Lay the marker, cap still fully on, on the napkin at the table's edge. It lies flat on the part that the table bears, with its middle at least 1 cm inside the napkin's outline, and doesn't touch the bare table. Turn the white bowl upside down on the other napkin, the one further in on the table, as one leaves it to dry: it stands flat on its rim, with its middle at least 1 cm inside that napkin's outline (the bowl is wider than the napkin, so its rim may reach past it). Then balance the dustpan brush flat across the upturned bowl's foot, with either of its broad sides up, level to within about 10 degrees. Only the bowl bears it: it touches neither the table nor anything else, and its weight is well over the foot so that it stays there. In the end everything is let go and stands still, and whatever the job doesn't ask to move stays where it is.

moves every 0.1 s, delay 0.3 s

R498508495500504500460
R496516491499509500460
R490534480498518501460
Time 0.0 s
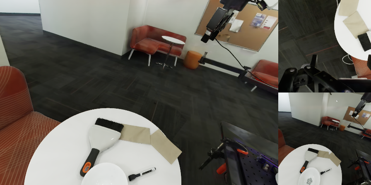C532 R569515382493598516436508424088e660427292

R485549472498526502460
R481564464498533503468
R480573460498538503478
R480576459498541503487
R481577459497542503500
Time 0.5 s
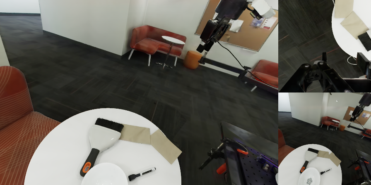C532 R566524376495599515424506435052e658426292

R481576461497543503500
R480576462497543503500
R479577462497543503500
R479577462497543502500
R478578462497543502500
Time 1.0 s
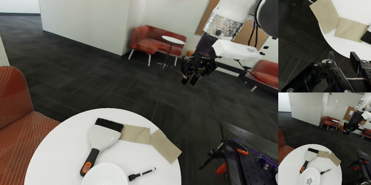C532 R559552359499599512402502480034e645427297

R477579461497543502500
R475579459497543503500
R473580458497542503500
R471580459497542502500
R471581461497542502500
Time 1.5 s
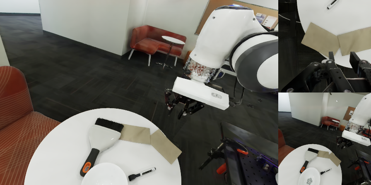C532 R553580342502600507406500533034e626432306

R472576466498540502500
R473572469498538502500
R477556478499530502500
R480542485499522501500
R485525495500514501500
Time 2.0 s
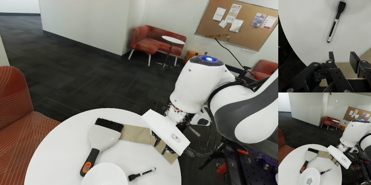C532 R546605326502600502430500572034e604444310

R488511502501509501500
R491503505501505502500
R493500504501503502500
R495499503501503501500
R496500502
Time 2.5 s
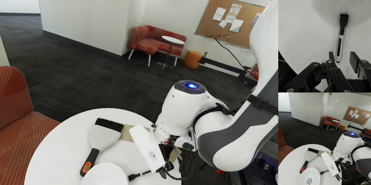C532 R542621319502600499451502587034e591456309

R496500501
R497500500
hold
hold
hold
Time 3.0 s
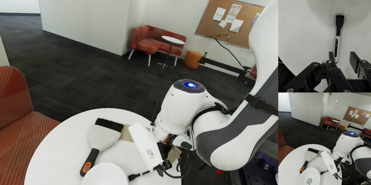C532 R540620320501600500454500589034e591457309

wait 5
R500510501
R500521502
R500537502
R500550502
R499549502
R498542502
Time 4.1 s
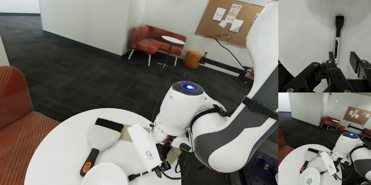C532 R540623320501600500454500589034e589459308

R497530501
R496520501
R496510501
R496504501
R497503501
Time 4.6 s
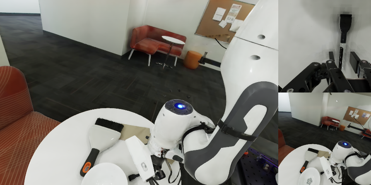C532 R541637320501600500455501589034e582470310

R498503500
R499503500
R499503500
R499503500
R499503500
R499503500
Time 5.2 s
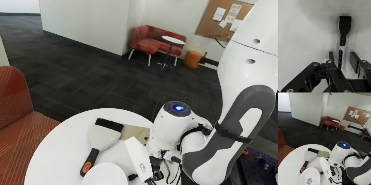C532 R540638320501600500455500589034e581472310

R499503500
R499503500
R499503500
R499503500
R499501500500500501466
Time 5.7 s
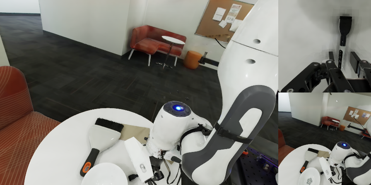C532 R540638320501600500454500589034e581472310

R499499500500500501466
R500500501500500500469
R501500502500501500479
R502490502500501500488
R502479502500501500491
R508470511500489500491
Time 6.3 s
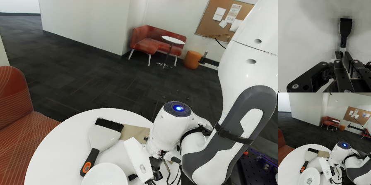C532 R540638320500600500454500589011e581472310

R514460520500478500491
R525463531499465499491
R536468539499457498491
R542476544499452498491
R544481544499450498491
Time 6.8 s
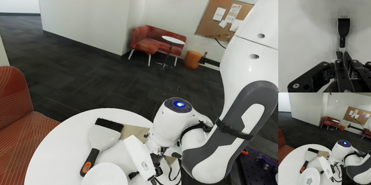C532 R539635323499600501443498582009e583470311

R542483541499449498491
R539484538499448499491
R537484537498447499491
R536484537498447500491
R535484536498448500491
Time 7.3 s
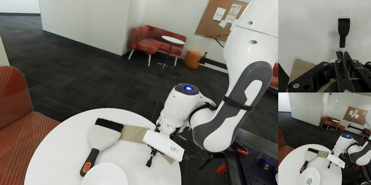C532 R550631341500600501407500536009e591466325

R534484536499450500491
R527495528499460500491
R520506521500469499491
R511513510500481499491
R505518502500489499491
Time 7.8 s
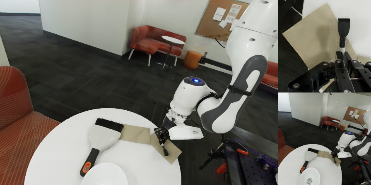C532 R562631356500600500404500472009e600466339

R502517499500494500491
R501513499500496500491
R501506501
hold
R501496502
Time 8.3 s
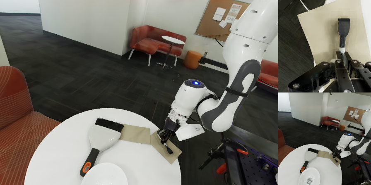C532 R565636359500600500411500454009e602470344

R502496502
R503496501
R503497501
R502497501
R502497500
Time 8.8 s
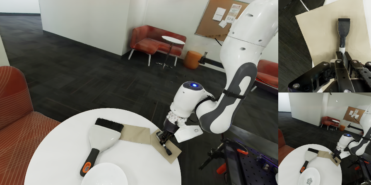C532 R565638359500600500412500453009e601472345

R501497500
R501497500
R501497500
R501497500
R501497500
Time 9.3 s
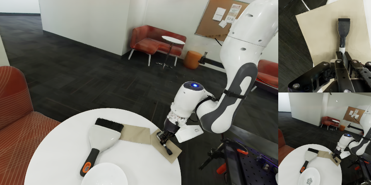C532 R565638360500600500413500451009e601472345

R501497500
R501497499
R501498499
R501498498
R501499497
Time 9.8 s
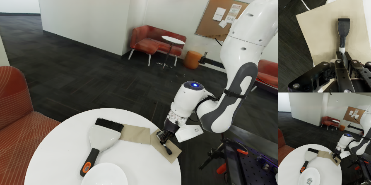C532 R565637360500600500412500452009e601471345

R501499498
hold
hold
hold
hold
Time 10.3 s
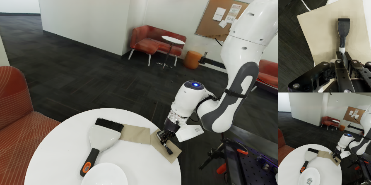C532 R565637360500600500412500452009e601471345

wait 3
R500500500500500500529
R500499500500500500529
R500490500500500500528
R501480500500500500519
R493464493498498502510
R486451485497497504500
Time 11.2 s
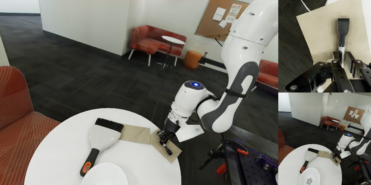C532 R565637360500600500412500452024e602470345

R470453468492493510500
R458460454489490514500
R449471443486488517500
R444480439484488519500
R439484438483488521500
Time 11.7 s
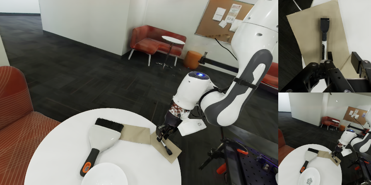C532 R557624354492600495414491449039e610463346

R435488437482488522500
R436491442482490522500
R436493447483491521500
R445497461486494518500
R455500472488497514500
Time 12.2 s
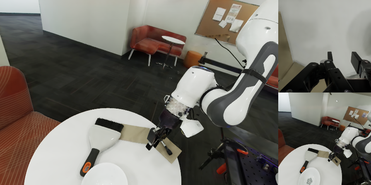C532 R538613331474593475429465439039e619465354

R468504485492499510500
R478506494494501507500
R485506499496502504500
R488505501497502503500
R490505501498502503500
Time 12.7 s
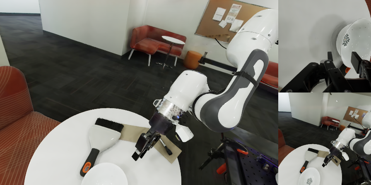C532 R525610318463584461442446439039e623477363

R491505500499502502500
R492505500
R494505499
R496504500
R498503500
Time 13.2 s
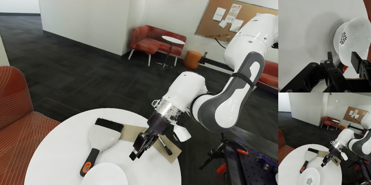C532 R523610318461583459443444441039e623480364

R500503500
R501501501
hold
R502499502
R502499502
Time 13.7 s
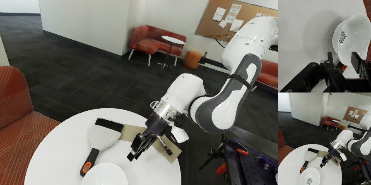C532 R521612318460582459443442442039e622482364

R502499502
R502498501
R502498501
R502498501
R502499500
R502499499
R502500498
R502500498
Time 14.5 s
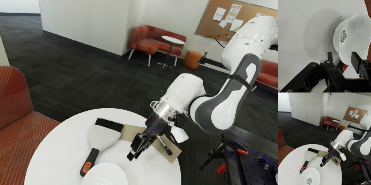C532 R521612318460582460443443441039e622482364

R502500498
R502500499
hold
hold
hold
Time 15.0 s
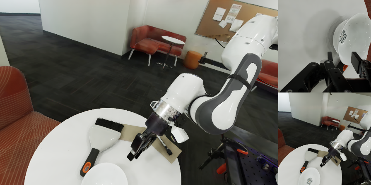C532 R521612318460582460443443441039e621481364

hold
R496507496
R491513492
R483526486
R474535481
R471538481
R471538481
R476533485498501503500
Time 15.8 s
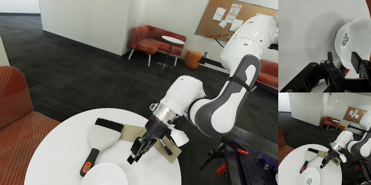C532 R521615316461583460442445440039e618482362

R481528490497501503500
R487521495497501502500
R490515498498501502500
R492511499
R494509499
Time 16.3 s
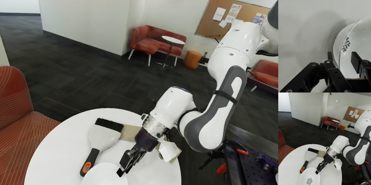C532 R515624310462583460442445440039e607489358

R494509498
R495509497
R495508497
R496506498
R497504499
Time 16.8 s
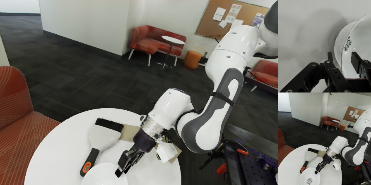C532 R514625311461583460442444441039e607491359

hold
hold
R501498501
R501497500
R502497500
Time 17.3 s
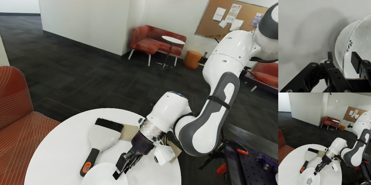C532 R512628310460582459442443442039e606494359

R502498500
R502498500
R502498501
R502498501
R502498501
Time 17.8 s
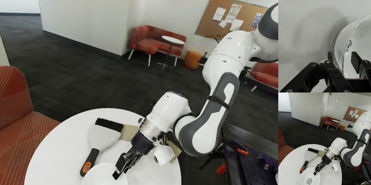C532 R512628310460582459443443441039e606495359

R502498501500500499462
R502498501500500499462
R502498501500500499465
R502498500499500499474
R503499499499500499484
R503499499499500499493
R502499498499500499495
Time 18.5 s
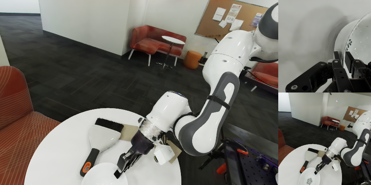C532 R512627310460582460443443441012e606494359

R501499498
R500498498
R499498499
hold
hold
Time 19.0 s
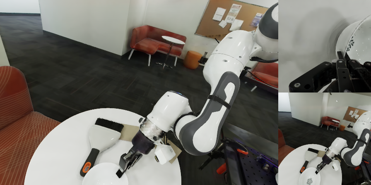C532 R513627310460582459443443441005e607494359

hold
R500491500
R500482500
R503464508505500497496
R506450517510500493496
R513445535521499484496
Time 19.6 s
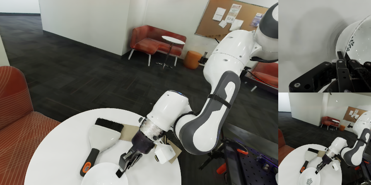C532 R513626310460582459443443441005e607492359

R518443549530498478496
R519446558537498474496
R517447560540499473496
R513452557541499474496
R509458553540499475496
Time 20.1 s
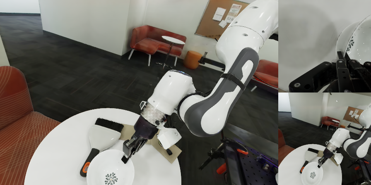C532 R516613319474592472438461432005e608473351

R506468550539498476496
R504477549537497476496
R502485548536497476496
R501490547536496475496
R499494545535496475496
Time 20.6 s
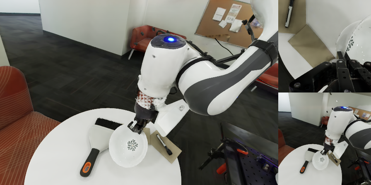C532 R525597339510597521437523425005e602451323

R497498543535496474496
R495506540535496473496
R494513539535496473496
R493523535535496473496
R493531533536496472496
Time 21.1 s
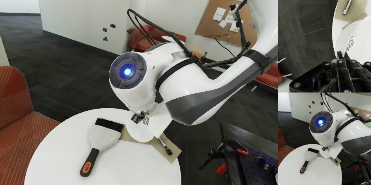C532 R532588358537569562456572446005e592457311

R493537529535496472496
R492542527535496473496
R490549518526497479496
R488555511518497484496
R487550503509498490496
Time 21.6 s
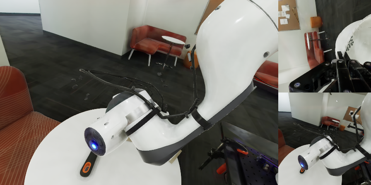C532 R535590372550520584486598484005e576482303

R486540500504499493496
R486529497501499495496
R487522496500500496496
R490516496499500496496
R493514495499500496496
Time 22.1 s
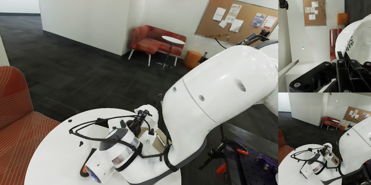C532 R536604376549496587500600505005e571511299

R495513495498499495496
R496512495498499495496
R497512495498499495496
R497511495498499495496
R497511495499499496496
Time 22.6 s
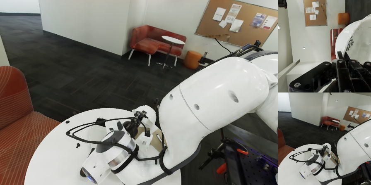C532 R533607377550495587499600506005e571517299

R498508496
R499505497
R500502499
hold
hold
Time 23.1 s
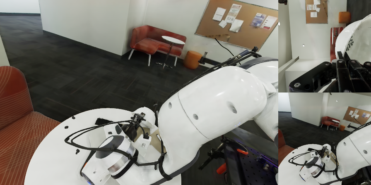C532 R533609376548494588504600505005e572520298

R502500500
R502500500
R502500500
R502500500
R502500500
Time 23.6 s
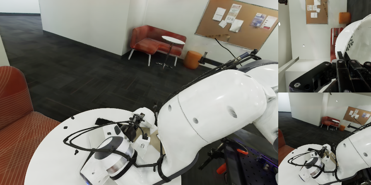C532 R532609375548494587504600505005e572521297

R502500500
R502500500
R499500495495501503540
R496499489490501506540
R495503488484501509540
R495505489479500512540
R499509494475500515540
R504511498473500516540
R508516500472500517540
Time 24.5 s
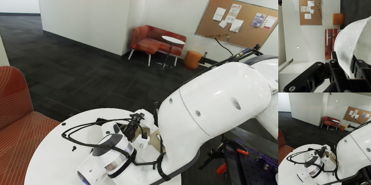C532 R531611373549503587500600497029e572517298

R512520501472500517537
R511523497474500515528
R510524492477500513519
R507523486481500511510
R503522483484499510500
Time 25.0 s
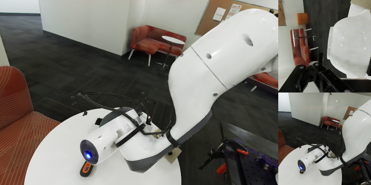C532 R528616374546535581484594469068e572500306

R501519482489499507500
R500516484493499505500
R499511485496500503500
R498509485498500502500
R497507486
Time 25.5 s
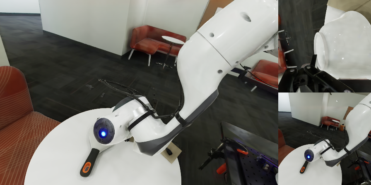C532 R529626372540559570472580448088e576491315

R496506488
R496505488
R495504489
R491499484
R488494479
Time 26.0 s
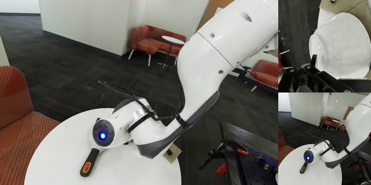C532 R529627368540562568471578445088e576491315

R483482475499506506500
R479470473498512510500
R473455473494523517500
R469443473492531522500
R465449471489536526500
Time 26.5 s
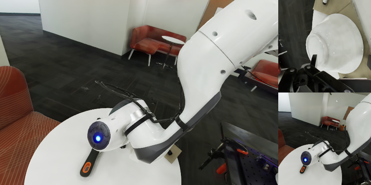C532 R525627362539565565467576444088e576490314

R463459469488538528500
R460482466487539529500
R456502462487539530500
R453515459487540529500
R451521458487540529500
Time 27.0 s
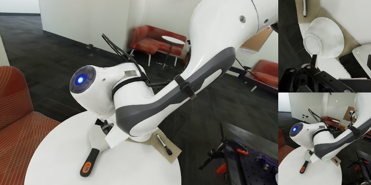C532 R512609351539583540428554457088e579479316

R451522459487538528500
R452522461488537526500
R464519469490529520500
R475516475492522515500
R487511484495514509500
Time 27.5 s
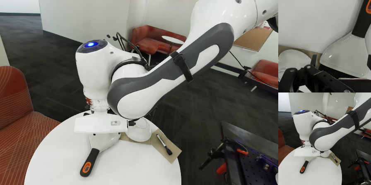C532 R494611337516598510402516495088e582478320

R494508490497508505500
R499505494498504502500
R500504495499503502500
R501505495
R501505495
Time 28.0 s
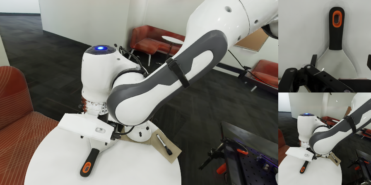C532 R486615331502600501401502516088e581480322

R502504496
R502503497
R501502499
hold
hold
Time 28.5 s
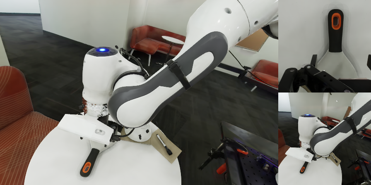C532 R486615330500600500402500518088e581480322

hold
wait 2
R500509501500499500475
R501518501500499500475
R501535501500499500477
R501549503500498500487
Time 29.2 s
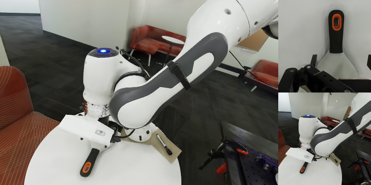C532 R486616330500600500402500519086e581481322

R499552505
R495550506
R492539507503497500500
R490529507503497500500
R489517506504497500500
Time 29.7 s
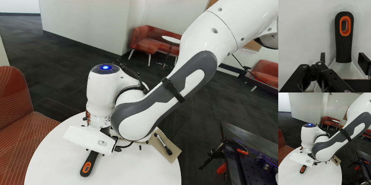C532 R489628328501600497402501520062e579487323

R489508506504496500500
R490503506504496500500
R492501506504496500500
R494502506504496500500
R495503506503496500500
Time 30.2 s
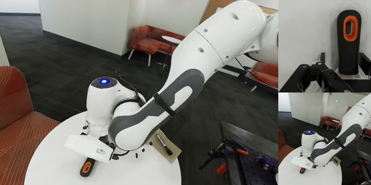C532 R488637328500600497402501520062e578495323

R496503505503497500500
R497502503
R499502502
hold
hold
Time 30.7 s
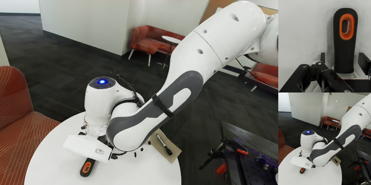C532 R487637330500600499402500518062e577496322

hold
hold
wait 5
R501499500499500499460
R501499500499500499460
R501499500499500499460
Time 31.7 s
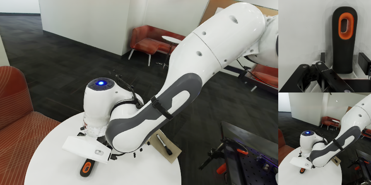C532 R486637330500600500401500517062e577497321

R500499499499500500460
R500499499499500500460
R500499498499500500464
R500499498499500500464
R500499498500500500464
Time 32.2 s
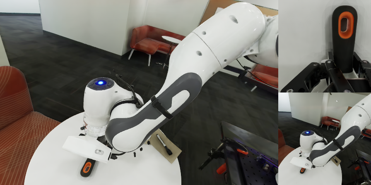C532 R487637330501600501401500517036e577497321

hold
hold
hold
hold
R500490500
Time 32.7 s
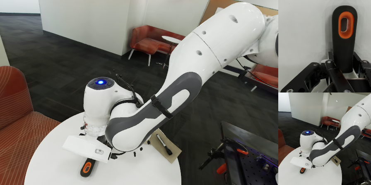C532 R487637330501600500401501517036e577497322

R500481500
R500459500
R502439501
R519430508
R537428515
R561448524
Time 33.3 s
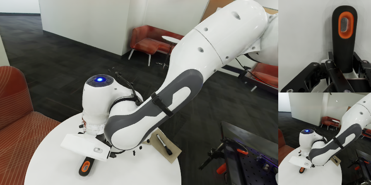C532 R485633330500600500401500516036e578494322

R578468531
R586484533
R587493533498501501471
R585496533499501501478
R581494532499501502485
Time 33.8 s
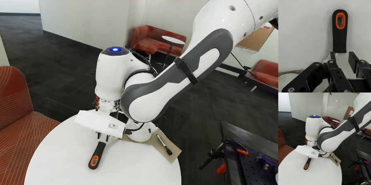C532 R496615338501600501401501516026e585475325

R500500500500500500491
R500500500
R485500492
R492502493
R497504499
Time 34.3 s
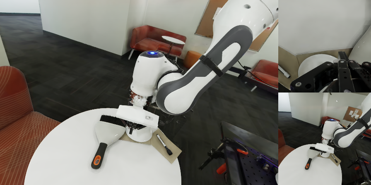C532 R520616350503600499401503517000e594465331

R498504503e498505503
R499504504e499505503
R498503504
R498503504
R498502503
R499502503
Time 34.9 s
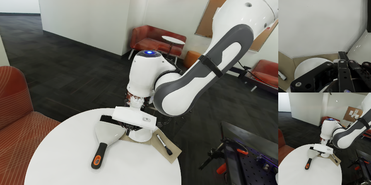C532 R516615347502600500401502515000e593465330

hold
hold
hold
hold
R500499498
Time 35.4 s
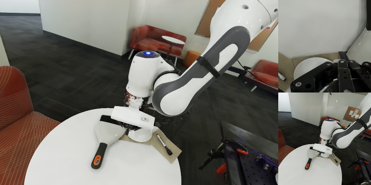C532 R516616348502600500401502517000e593467330

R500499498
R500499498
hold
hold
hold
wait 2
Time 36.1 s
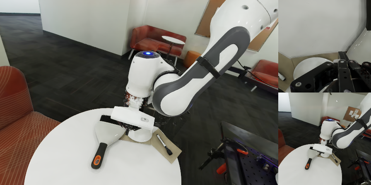C532 R516616348502600500401502517000e593467330

R494499497500500500540
R487499494500499500540
R470498487500499500540
R455499481500498501540
R446501478500497501540
R442504475500497501532
R451507480500498501523
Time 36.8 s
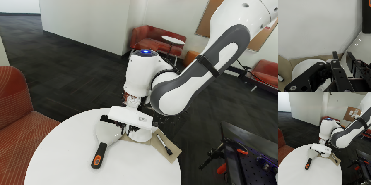C532 R512615346502600500401502516025e592467330

R461508485500499501515
R475509492500500500506
R486508497
R492506499
R494505499
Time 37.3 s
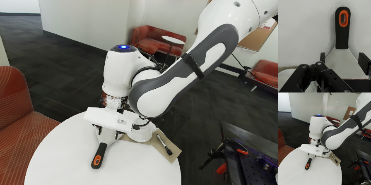C532 R496614339501600500401501513062e586473327

R495504498
R496503497
R497503497
R498502497
R499501499
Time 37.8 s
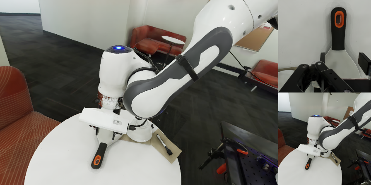C532 R494615339501600500401501513062e585476326

hold
hold
hold
hold
hold
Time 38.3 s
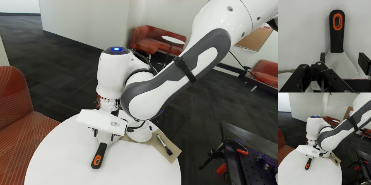C532 R493616338501600500401501514062e584477325

hold
hold
R501509500
R501519500
R501535500
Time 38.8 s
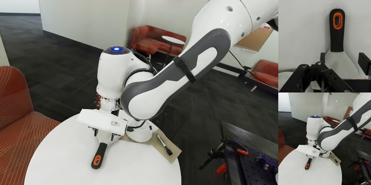C532 R493616338501600500401501513062e584477325

R499549500
R495552500
R492551500500499503500
R491540501501499503500
R490530502501499503500
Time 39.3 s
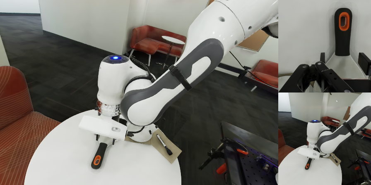C532 R495621338503600499401503513062e583480326

R490517503501499503500
R490509503501499504500
R491504503502499503500
R493502502502500503500
R494502502501500503500
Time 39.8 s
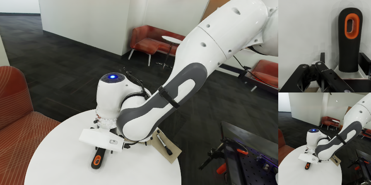C532 R496636337504600498401504513062e580491326

R495502501501500503500
R496503501
R498503501
R499502501
hold
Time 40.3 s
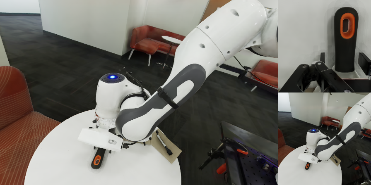C532 R494636338502600499401502513062e579492326

hold
hold
hold
hold
hold
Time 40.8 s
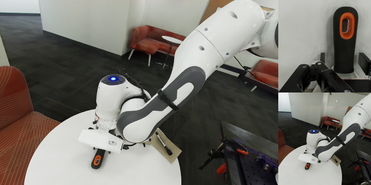C532 R494637338500600499401500512062e579493326

hold
R501499500500500500460
R501499500500500500460
R501499500500500500460
R501499500500500500460
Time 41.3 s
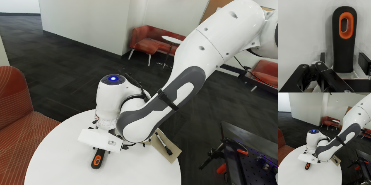C532 R493637338500600500401500513061e579493326

R501499500500500500460
R501499500500500500464
R501499500500500500465
R501499500500500500465
hold
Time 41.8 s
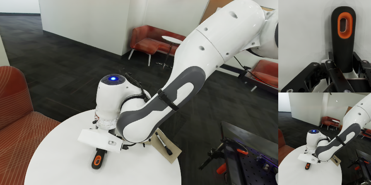C532 R493637338500600500401500513036e579493326

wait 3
R501489500
R501479500
R501455500
R503434499
R523428504
R545430510499499497490
R571451516499500496490
R587470520499499496490
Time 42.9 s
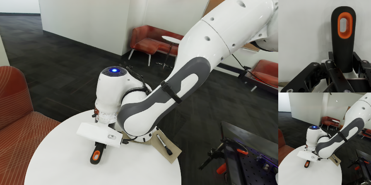C532 R491628339498600500401498513036e581487327

R593485521499498497490
R592491521499498499490
R578497518
R563499514
R539502507500497500490e509486497
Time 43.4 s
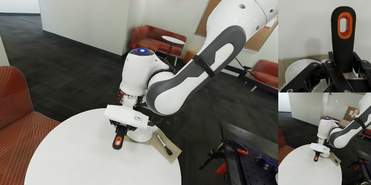C532 R509615347500600500401500515036e591468330

R519505501500497500490e500495495
R505505498500497500490
R498504497
R495503498
R495502499
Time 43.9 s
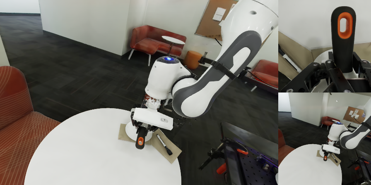C532 R533618353501600499401501515036e599462334

R496502500
R496501501
R496501501
R495501500
R496501500
R496501500
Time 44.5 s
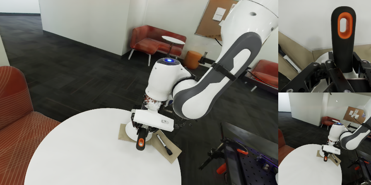C532 R533619352501600499401501514036e598462334

R497501501
R497500502
R498500502
R499501502
R500501501
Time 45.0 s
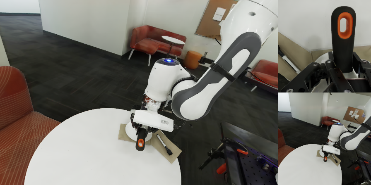C532 R532619352501600499401501513036e597462333

hold
hold
hold
hold
hold
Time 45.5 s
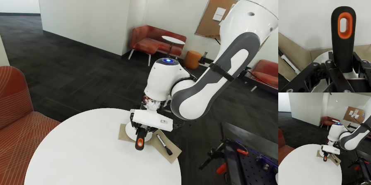C532 R532619352501600499401501513036e597463333

R500499499500500500530
R500498499500500500530
R500491500500500500530
R501484499500500500522
R502468499500500500513
R503453498
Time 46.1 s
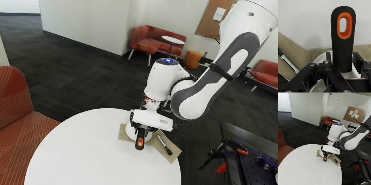C532 R531619352500600499401500513048e597462333

R507443496
R511439495
R515448494
R517460494
R517476493
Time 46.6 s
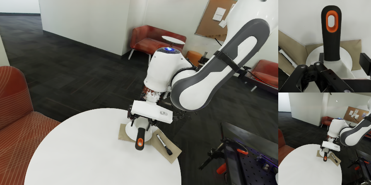C532 R528609354498600500401498513066e601457331

R516488493
R515495494
R514498494
R511497496
R507496498
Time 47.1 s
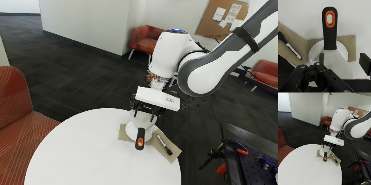C532 R528597354499600501401498513066e607450327

R503496499
R500497500
hold
hold
hold
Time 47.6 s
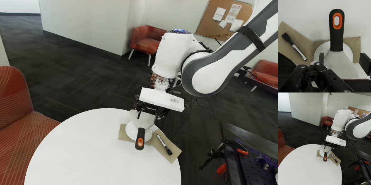C532 R532597352500600499401500513066e608448327

hold
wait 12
R498500501
R498500501
R498500501
hold
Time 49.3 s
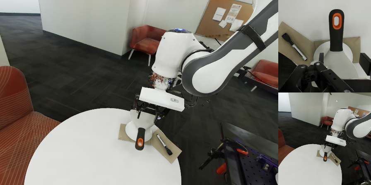C532 R532597352500600499401500513066e609448327

done
